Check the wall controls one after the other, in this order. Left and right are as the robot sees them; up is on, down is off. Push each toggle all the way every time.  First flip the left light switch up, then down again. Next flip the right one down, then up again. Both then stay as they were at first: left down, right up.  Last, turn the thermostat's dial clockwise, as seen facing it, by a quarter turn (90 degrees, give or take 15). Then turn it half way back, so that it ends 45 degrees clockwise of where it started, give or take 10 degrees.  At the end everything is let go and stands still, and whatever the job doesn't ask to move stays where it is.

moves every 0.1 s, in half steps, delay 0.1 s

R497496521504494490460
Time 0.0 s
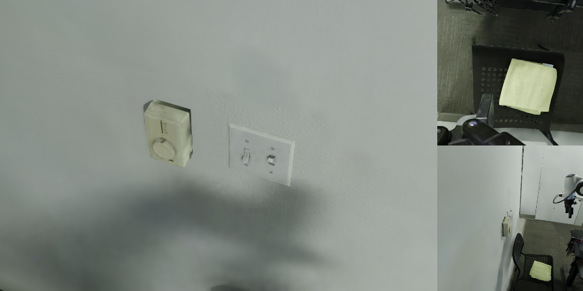C547 R529719284484598487403487522089e486633187

R493490540508488480460
R488482578514478461460
R482472606520470445460
R479466624524466438460
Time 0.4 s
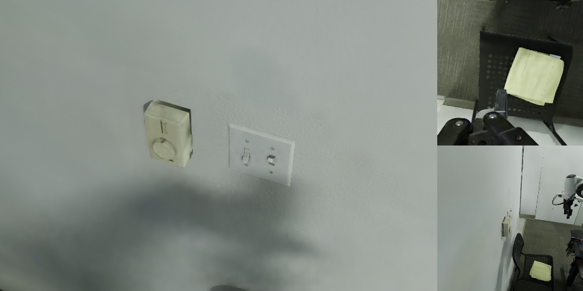C547 R527717293498600492401499513059e485632187

R476464630525464437468
R479464630525466437477
R482466630526466439487
R482468632524468441500
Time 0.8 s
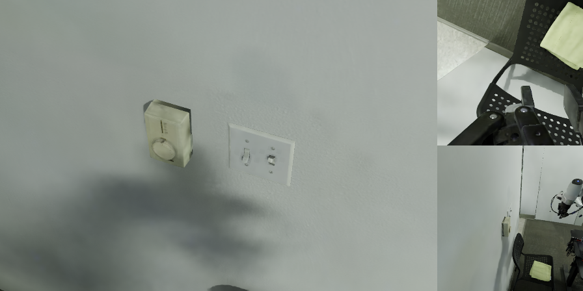C547 R523711313531595508405531496026e483632190

R482470635524468444500
R482468638524468447500
R485466641526468448500
R485462644526468451500
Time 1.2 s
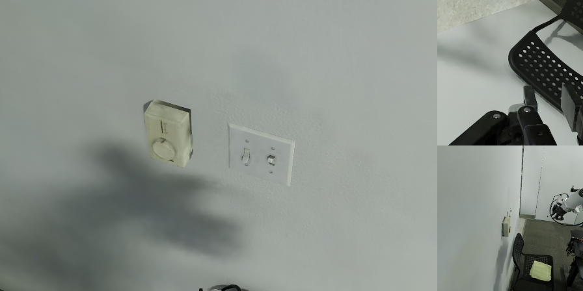C547 R519707332554580528420558485027e481631196

R485460646528468452500
R483460649529466456500
R481460651528464458500
R480462652529462459500
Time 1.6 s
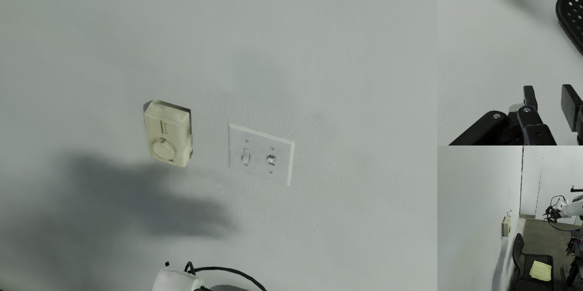C547 R515702351565559548441579482027e480630206

R479462654529460459500
R476462654531456460500
R474464655531454460500
R473466648528454463500
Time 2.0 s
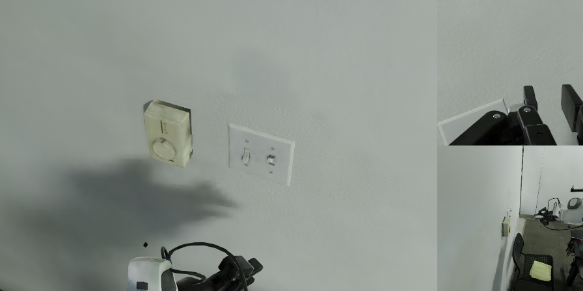C547 R511695374562531572469594486027e484630220

R474468641525456466500
R477472626524460471500
R480472614523464472500
R483474596520470475500
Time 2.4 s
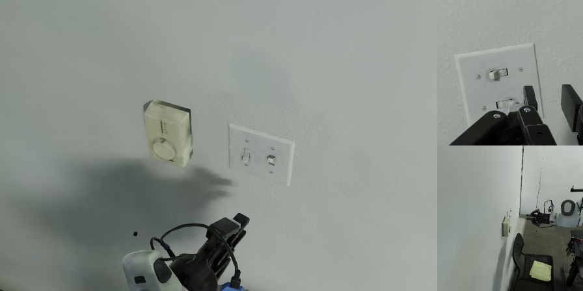C547 R508692388550514585487599491027e489632230

R485474584517474478500
R489478566515480484500
R491480554514484488500
R496484537510490492500
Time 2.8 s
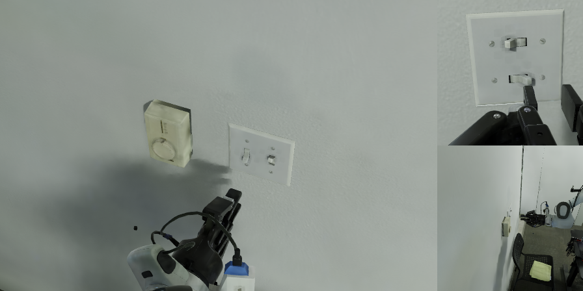C547 R506690398540504591498600497027e492634237

R500486524507494495500
R501488517
R502488513
R502488510
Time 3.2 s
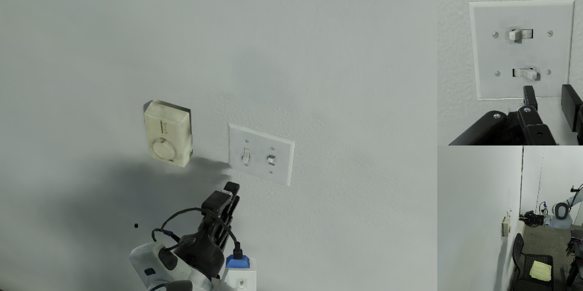C547 R506690400538502592500600498027e493634239

R502488510
R503492508
R503496506
R503500503
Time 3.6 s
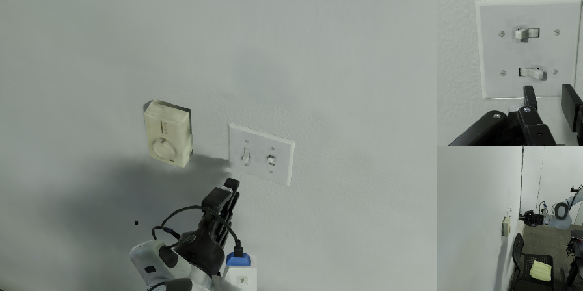C547 R506689401538500593500600500027e493635239

hold
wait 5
R508498524
R515500549
R520502567
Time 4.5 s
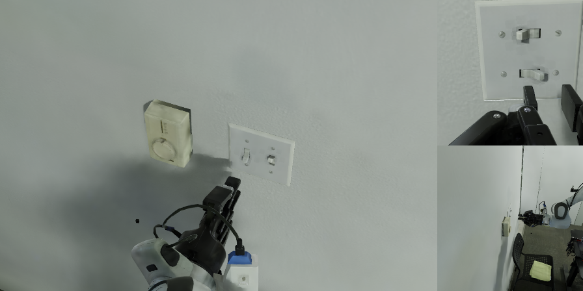C547 R506688402538500593499600501027e495636241

R523508575
R522512571
R518512563
R514508550
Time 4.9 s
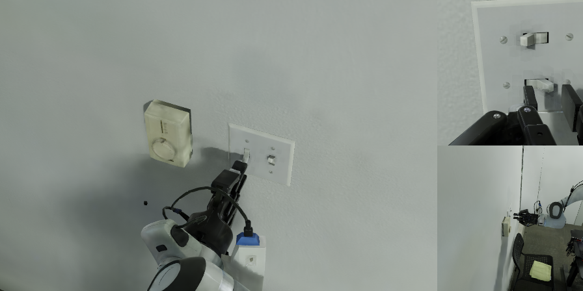C547 R510688411539499592498600502027e498639247

R507506539494500497500
R503506527494498497500
R498506517494498497500
R495506509493498496500
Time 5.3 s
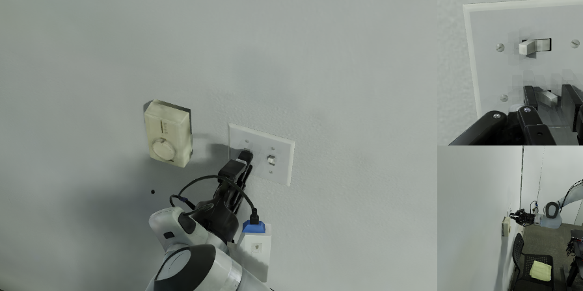C547 R512688415539498592497600503027e500641251

R492506506493498496500
R493506505493498496500
R492508503493498496500
R493508505494498497500
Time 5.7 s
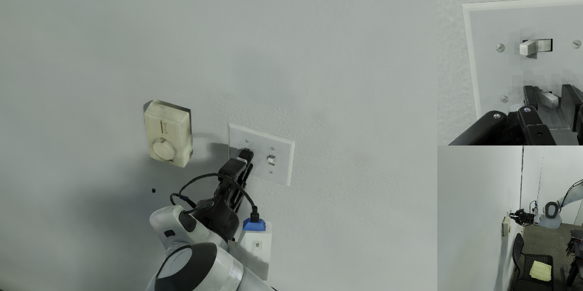C547 R511688416539499592499600501027e500641252

R494506503
R497504503
hold
hold
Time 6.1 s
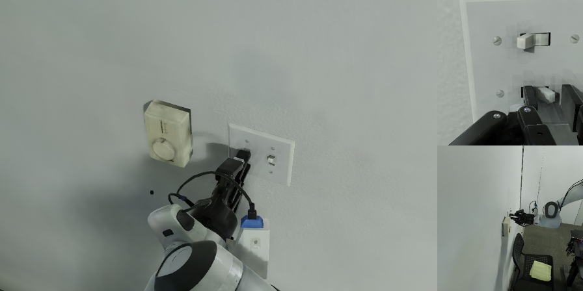C547 R510689416538500593500600500027e500641252

hold
hold
R501490496
R500480494
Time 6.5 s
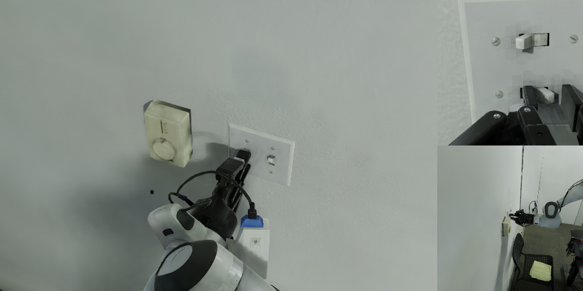C547 R511689416538500592499600500027e500641252

R498470493
R500462492
R499460489
R499460486
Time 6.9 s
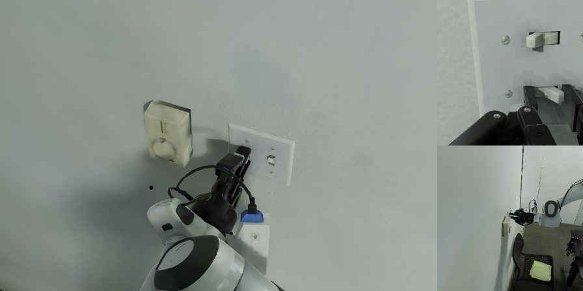C547 R510687417538502592498600499027e500641252

R499462486
R499466489
R502472491
R506482497
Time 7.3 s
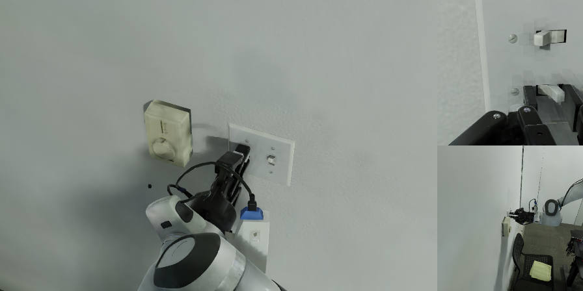C547 R510685416538502592498600499027e500641251

R506486497
R504488496
R504490496
R503492494
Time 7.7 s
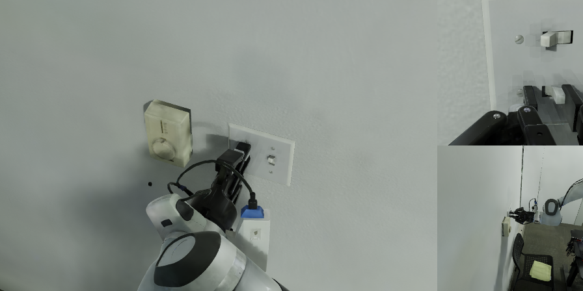C547 R510684417538501592498600499027e499641251

R503492494
R503492494
R503492494
R503492494
R501492496
R501494496
R501496496
R501500496
R501502496
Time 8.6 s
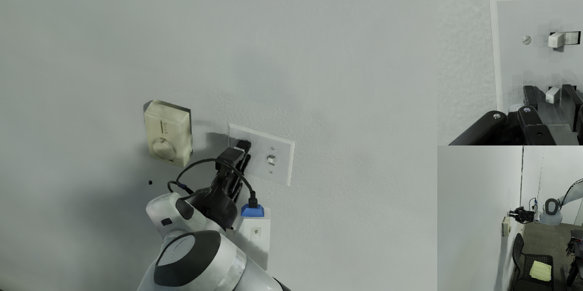C547 R510683416538500592499600500027e499641251

R501504496
R501504496
R503504497
hold
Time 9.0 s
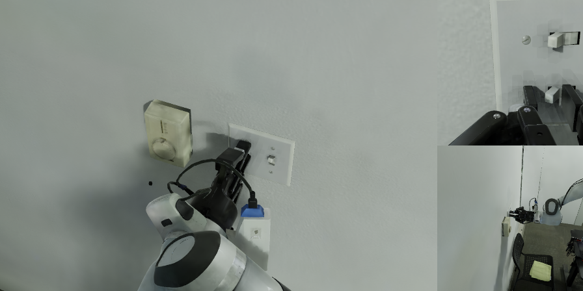C547 R511683416538501592500600500027e499640251

hold
hold
hold
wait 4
R499510501
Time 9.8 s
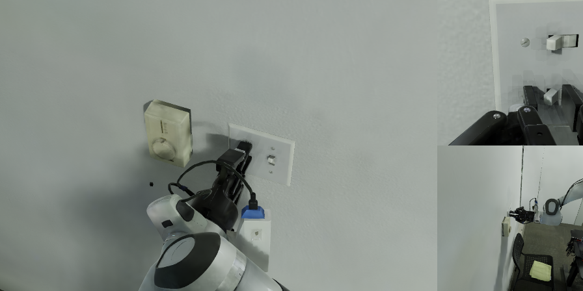C547 R511683416538500592500600500027e499640251

R499522501
R499530501
R499536504
R499538504
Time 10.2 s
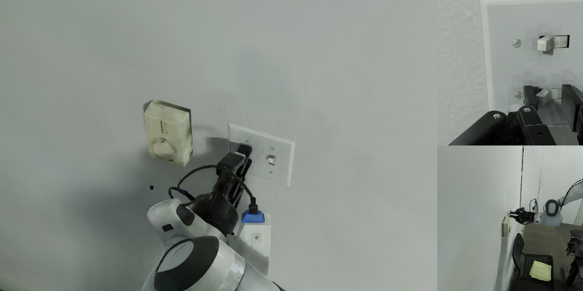C547 R511686415538500592500600500027e499640251

R496538504
R494540500
R493540496
R494536497
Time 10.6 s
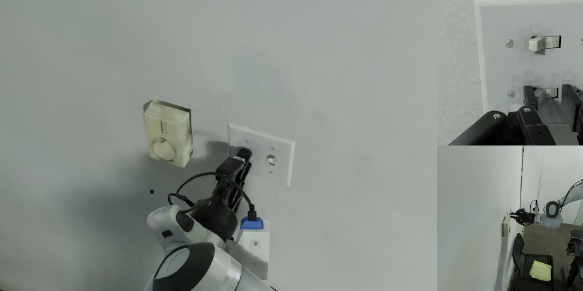C547 R511687415539498592500600502027e499640251

R494528497
R497516503
R499506507
R499502507
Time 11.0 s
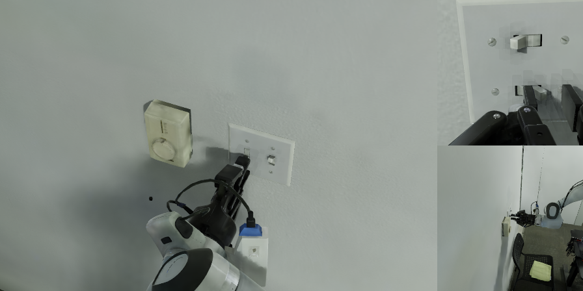C547 R510690414538500592500600500027e499640251

R499502507
R499502507
R499502507
R499502507
R499502507
R499502507
R499502507
R499502507
R499502507
R499504507
R499504507
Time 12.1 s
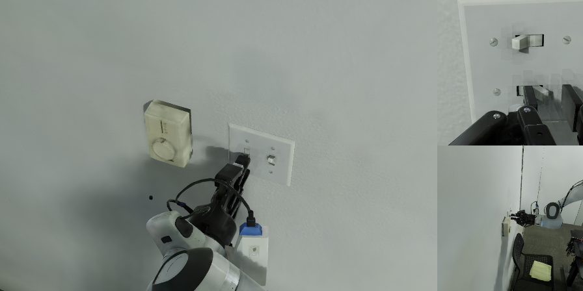C547 R510690414538500592499600501027e499641251

R499504504
hold
hold
hold
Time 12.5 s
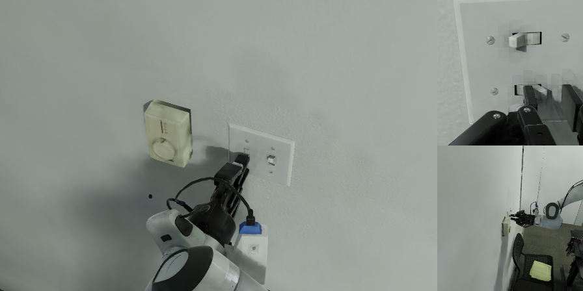C547 R510690415538500592499600501027e499641251

hold
R501494490
R499486483
R511472467
R525458452
R543454447
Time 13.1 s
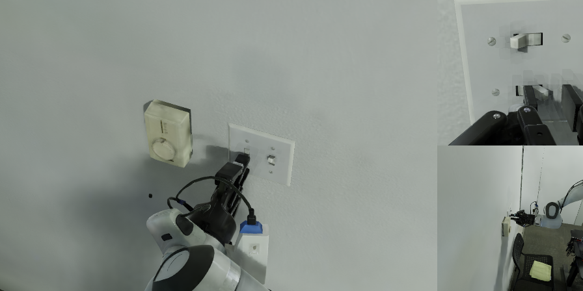C547 R511687414538500592499600500027e499640249

R557456444
R555472455
R545486468
R528498485
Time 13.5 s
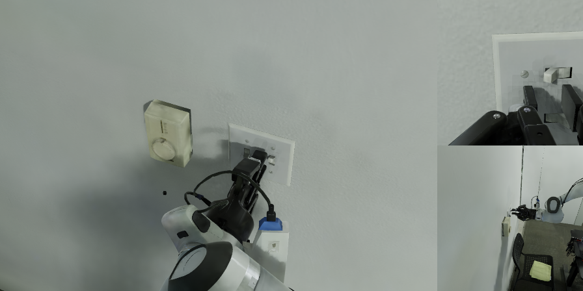C547 R519683410539501592499600499027e499638246

R515504498
R506506505
R503508511
R505508513
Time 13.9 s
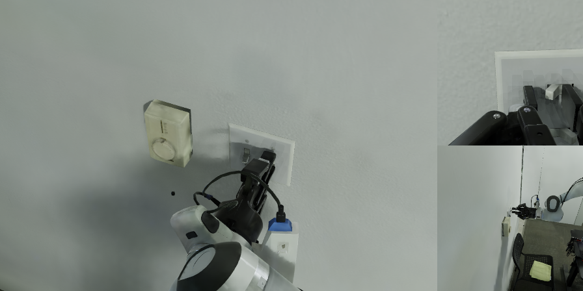C547 R521683411540501592499600499027e499638246

R503506511
R503504508
R502500504
hold
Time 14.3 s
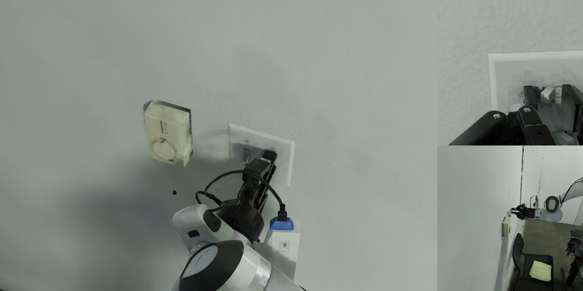C547 R521684412540501592499600499027e500639247

hold
hold
hold
hold
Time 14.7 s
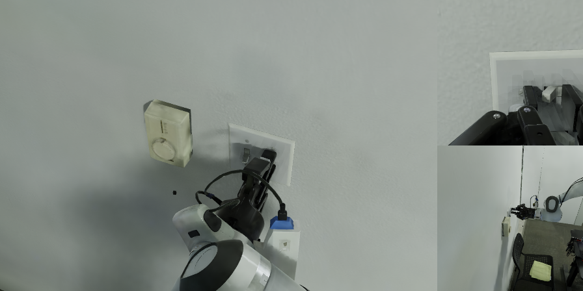C547 R521684412539500592500600500027e500639247

R501512499
R499520499
R497530497
R497534497
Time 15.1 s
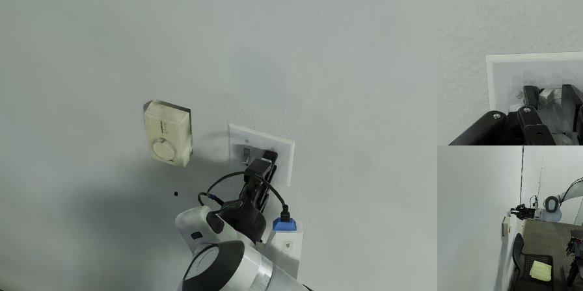C547 R521686412538501593499600500027e500639248

R498534493
R497540489
R497542486
R495542485
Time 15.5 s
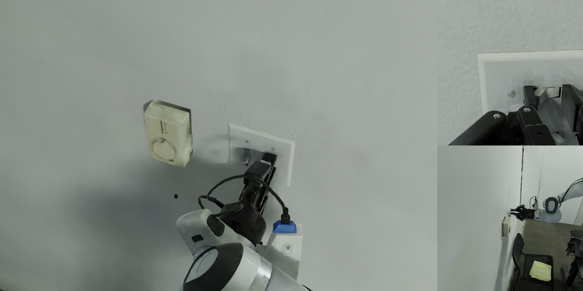C547 R521687412537500593499600501027e501639248

R497534486
R499518489
R501504493
R503494497
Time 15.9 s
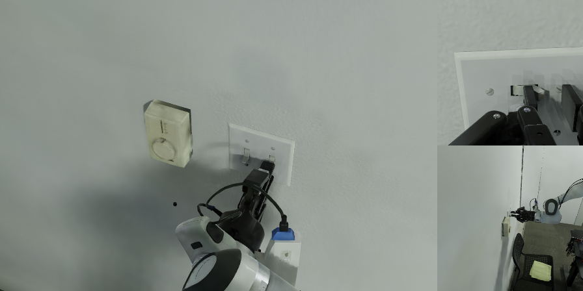C547 R521691412537502593498600498027e501640249

R503492497
R504492498
R504492498
R504492498
R504494498
R503494500
R503496500
hold
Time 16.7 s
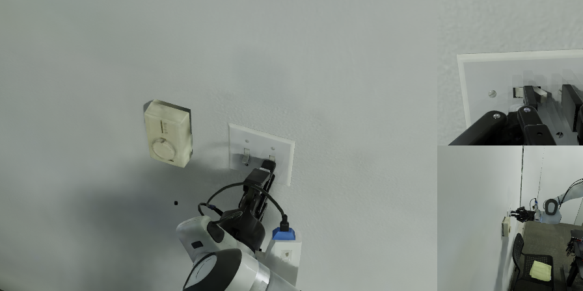C547 R521690412538501593499600500027e501640249

hold
hold
R500504497
R500502497
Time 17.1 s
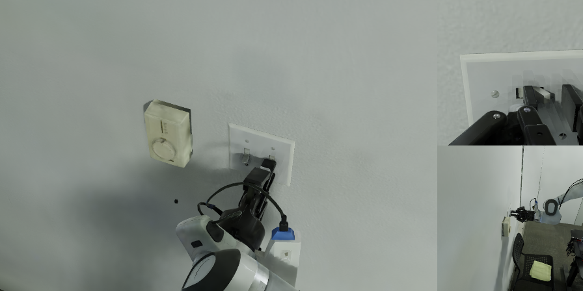C547 R521690412538500593499600500027e501640249

R500502497
R500500497
R500500497
hold
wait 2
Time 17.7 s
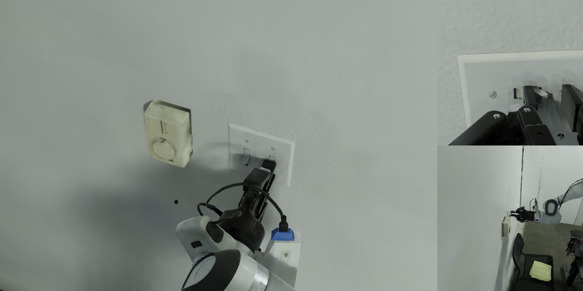C547 R521690412538500592499600500027e501640249

R500486497
R500472497
R498462496
R497454497
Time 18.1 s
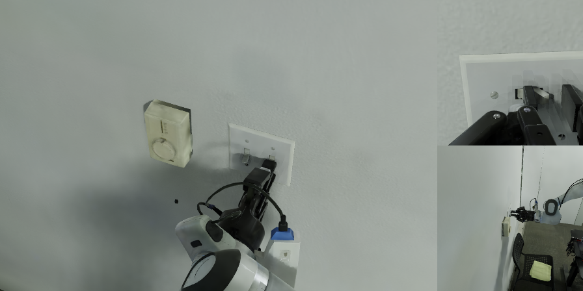C547 R521689412539500592499600500027e501639249

R496456496
R494462495
R494466495
R494468492
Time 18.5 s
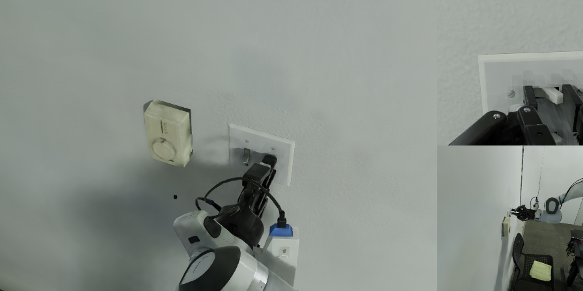C547 R521686411540500592499600500027e500639247

R496476496
R499486499
R499494499
hold
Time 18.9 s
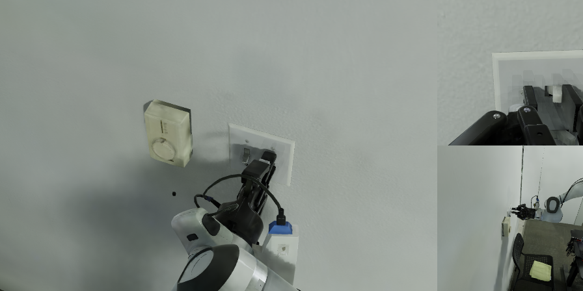C547 R521683411540499592500600501027e500638246

hold
hold
hold
hold
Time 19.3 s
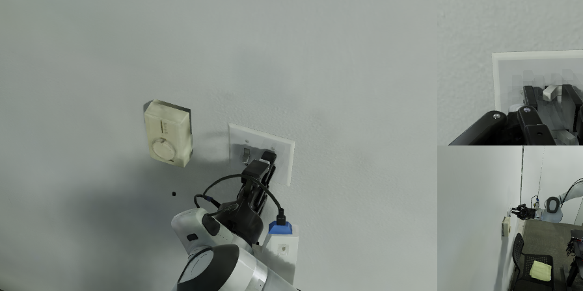C547 R521684411539499592500600501027e500638246

R500494500
R503494500
R503496503
hold
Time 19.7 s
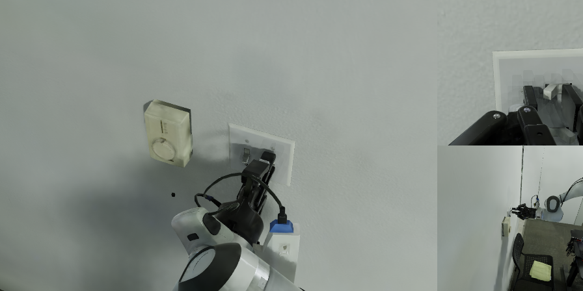C547 R521683410539500592499600500027e499638246

hold
hold
hold
R490502488500500500540
R482502473500500500540
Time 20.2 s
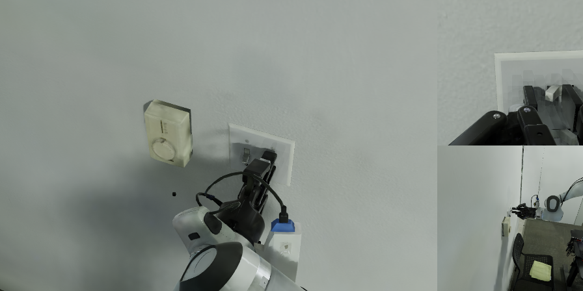C547 R521683410539501592499600500029e499638245

R457504455500500500540
R434506442500500500534
R398510445501500501525
R376512452503502500517
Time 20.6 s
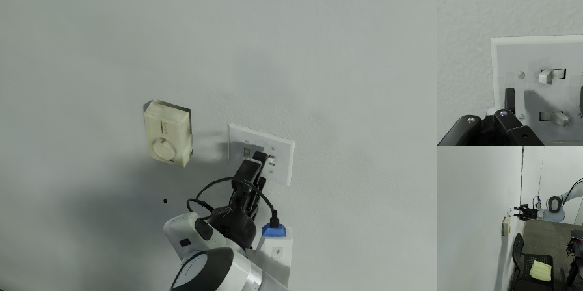C547 R513684407536502593499600498065e497637243

R362516477504506498508
R358522498504508496500
R369526521503508497500
R383530542501508496500
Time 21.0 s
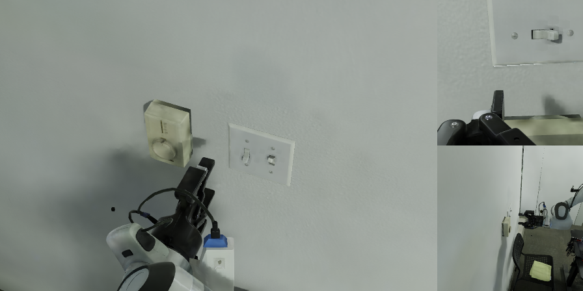C547 R490685405535501594498600500073e492636243

R409528558500508497500
R425522573500508497500
R454516574499508499500
R472512572499508499500
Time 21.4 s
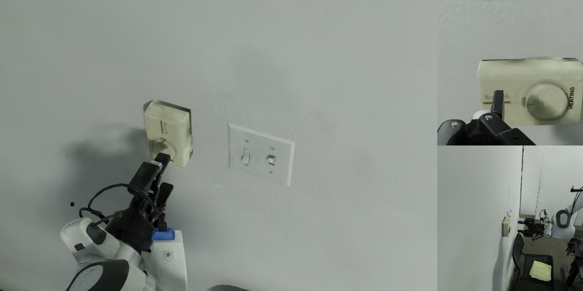C547 R475688413535501594499600500073e491640251

R490510561499510499500
R501510550500510497500
R506510538501508499500
R506510529501508499500
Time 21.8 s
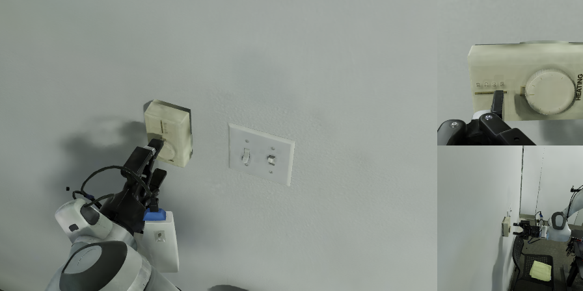C547 R475688419535501594498600500073e492644257

R505506521500508497500
R501504514500506497500
R499504510500506497500
R497506506500506497500
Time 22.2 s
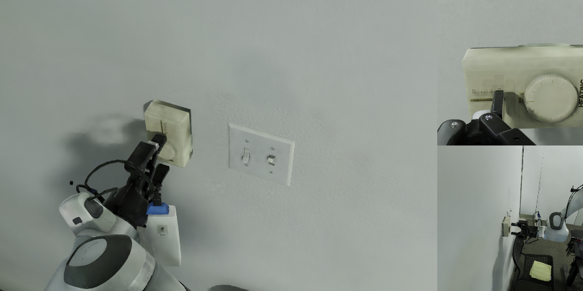C547 R476688421536501593498600500073e492645259

R497508503500506497500
R497508503500506497500
R500508503500506497500
R500506503
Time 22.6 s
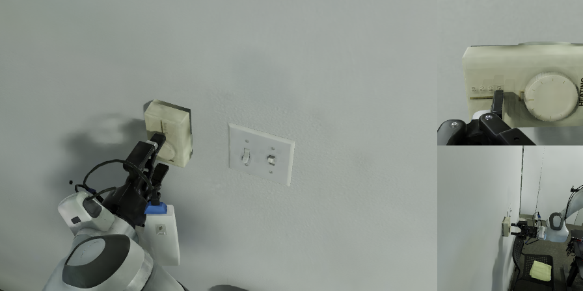C547 R475689422537500593499600500073e492646260

R501502501
hold
R503498500
hold
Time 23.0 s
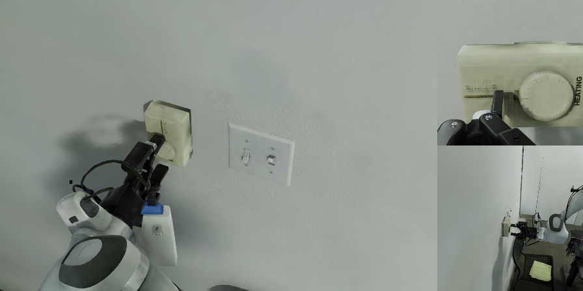C547 R475689422538500592500600500073e492647260

hold
hold
hold
R501500499500500500460
R499498499500500503460
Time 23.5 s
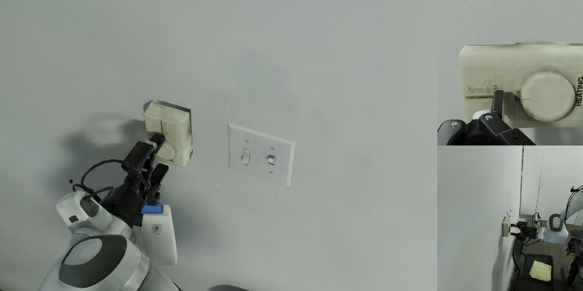C547 R475689422538500592499600500065e492647260

R499498499500500503460
R499498499500500503460
R499498499500500503460
R499498499500500503460
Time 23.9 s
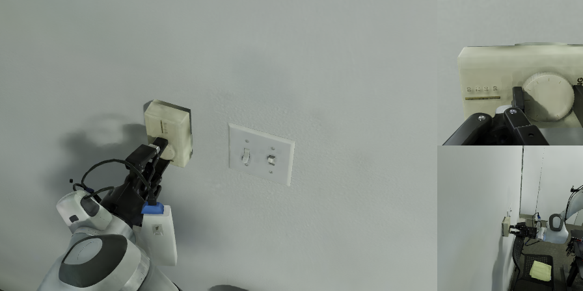C547 R475689422539501592499600500044e492647260

R499498499513500528460
R499498499522500553460
R499498499537500588490
R499498499546500613490
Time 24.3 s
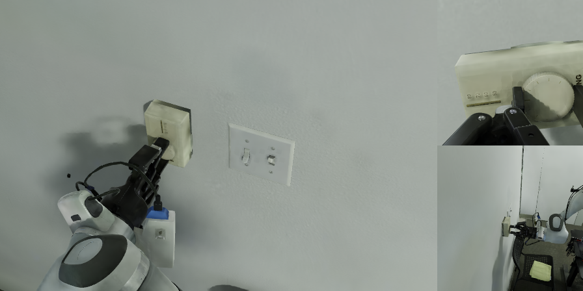C547 R475689422539501592479597508044e492647260

R499498499555500629490
R499498499557500636490
R499498499560500639490
R499498499562500640490
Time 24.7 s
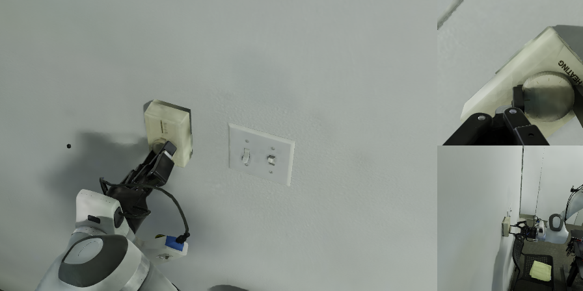C547 R475689422539502592425558531044e493647261

R499498499553500617490
R499496499542500593490
R499496499528500558490
R499496499517500532490
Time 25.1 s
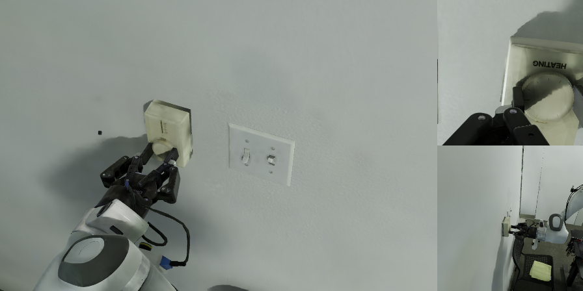C547 R475689422539502592408505539044e495647261

R499496499512500514490
R499496499507500507490
R499496499507498504490
R499496499506498503490
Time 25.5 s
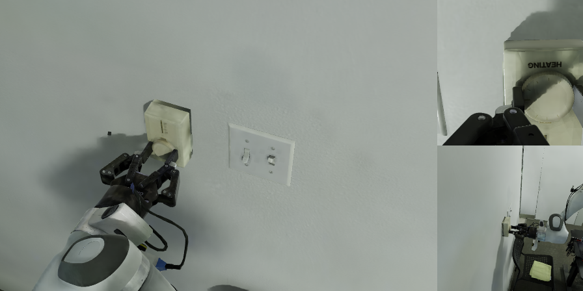C547 R475689422539502592408498539044e495648261

hold
hold
hold
hold
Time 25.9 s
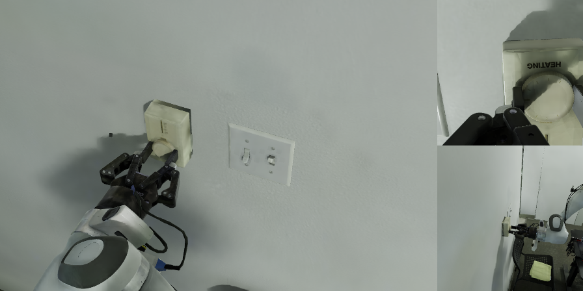C547 R475689422539501592408497539044e496648262

hold
hold
hold
R499496499489500474490
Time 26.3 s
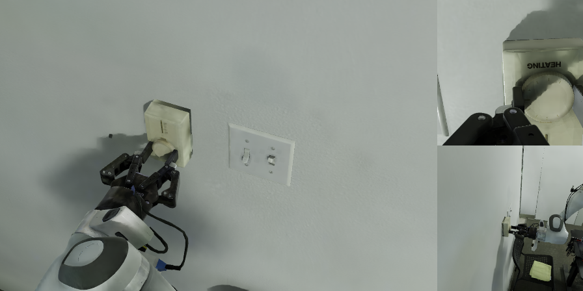C547 R475689422538500592408497538044e496648262

R499496499479500449490
R499496499463500410490
R499496499452500383490
R499496499453500389490
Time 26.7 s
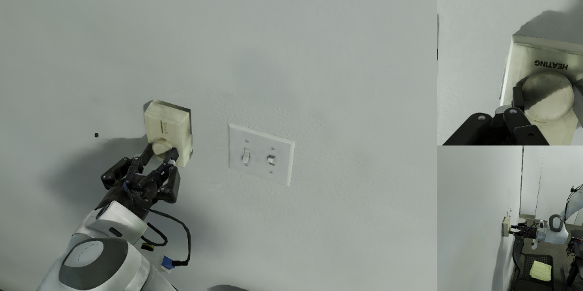C547 R475689422538500592413533536044e495648262

R499496499459500406490
R499498499472500439490
R499498499483500465490
R499498499489500482490
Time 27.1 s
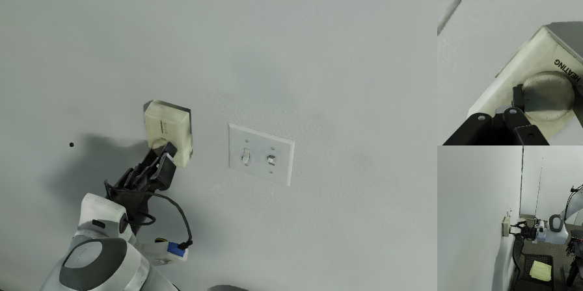C547 R475689422538499592432567529044e494647261

R499498499492500490490
R499498499493500493490
R499498499494500495490
hold
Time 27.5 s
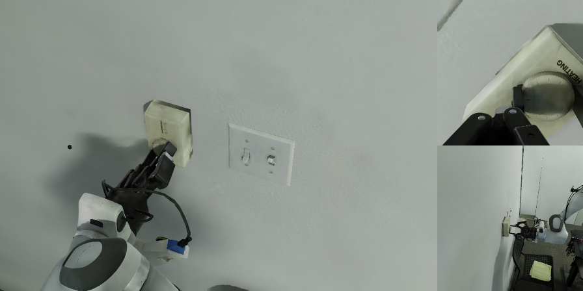C547 R475689422538499593435571528044e493647261

hold
hold
hold
hold
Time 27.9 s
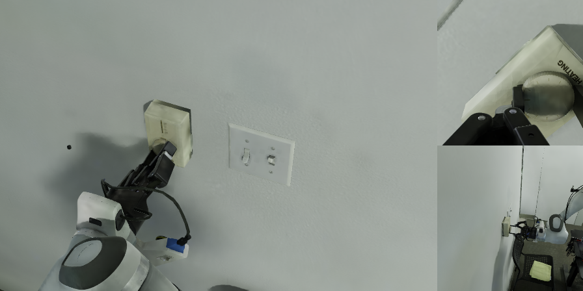C547 R475689422538500592435571527044e493647261

hold
hold
hold
hold
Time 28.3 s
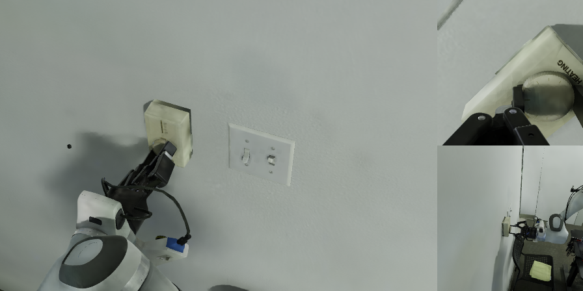C547 R475689422538501592435571526044e493647261

R499498499500500500540
R500500497500500500540
R498500496500500500540
R500504494500500500538
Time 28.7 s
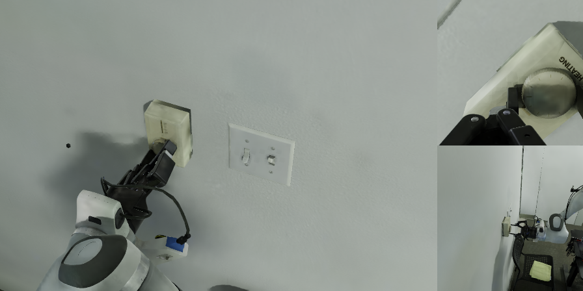C547 R474687422538500593435571527061e492646260

R498516485500502500529
R495524473497502500520
R487526452497502500511
R481524434
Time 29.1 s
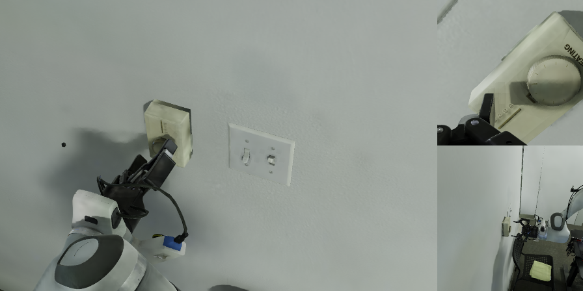C547 R473686420537500593435571526089e492644258

R481520429
R485516424
R496516442503506503500
R507516460506506503500
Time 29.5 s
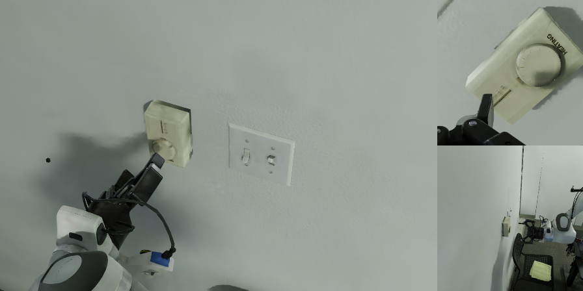C547 R468687412535502594435572523089e490641252

R513516477506508503500
R516518488506508503500
R515518492504506504500
R513518495504506504500
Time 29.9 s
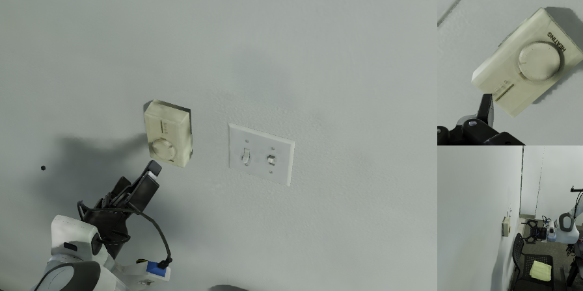C547 R468687409536501593435572524089e489640250

R510516495503504503500
R506510500
R501506501
R499502504
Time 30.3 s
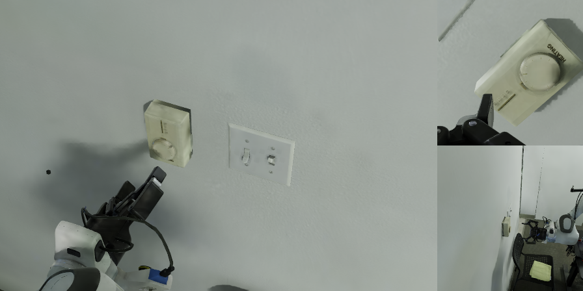C547 R470689408538501592435571527089e489640250

R497500506
R497500506
R499502507
R500502506
R500500506
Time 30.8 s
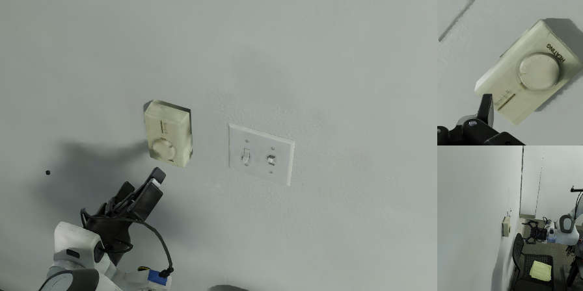C547 R469689408538501592435571527089e489640250

R500498506
R500498506
R499496504
R499498504
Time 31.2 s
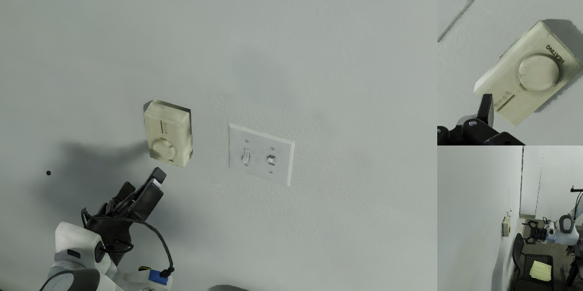C547 R470689408538500592435571527089e489640250

hold
hold
hold
hold
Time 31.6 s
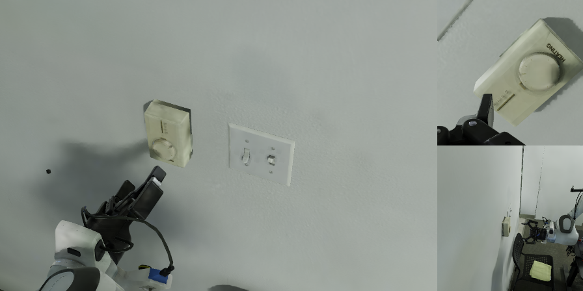C547 R469689409538500592435571527089e489640250

hold
hold
hold
hold
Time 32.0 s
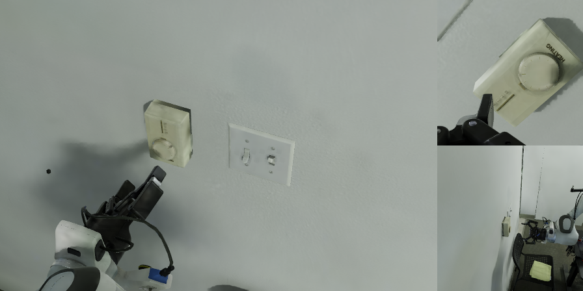C547 R469689409538500592435571527089e489640251

hold
hold
hold
hold
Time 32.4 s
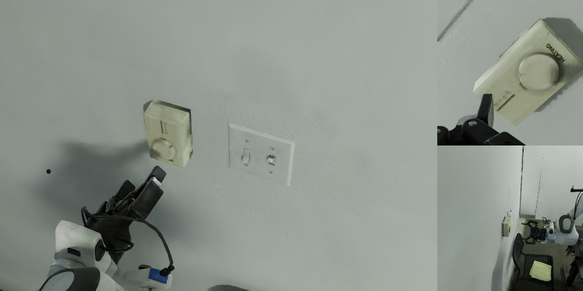C547 R469689409538500592435571527089e489640251

hold
hold
hold
hold
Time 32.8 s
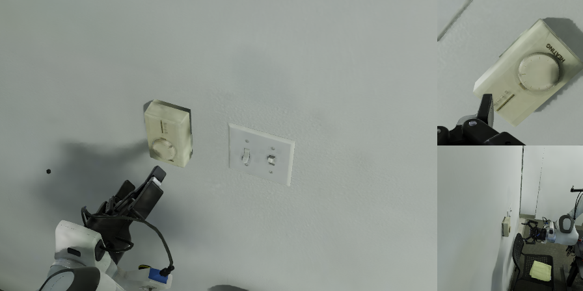C547 R469689409538500592435571527089e489640251

done
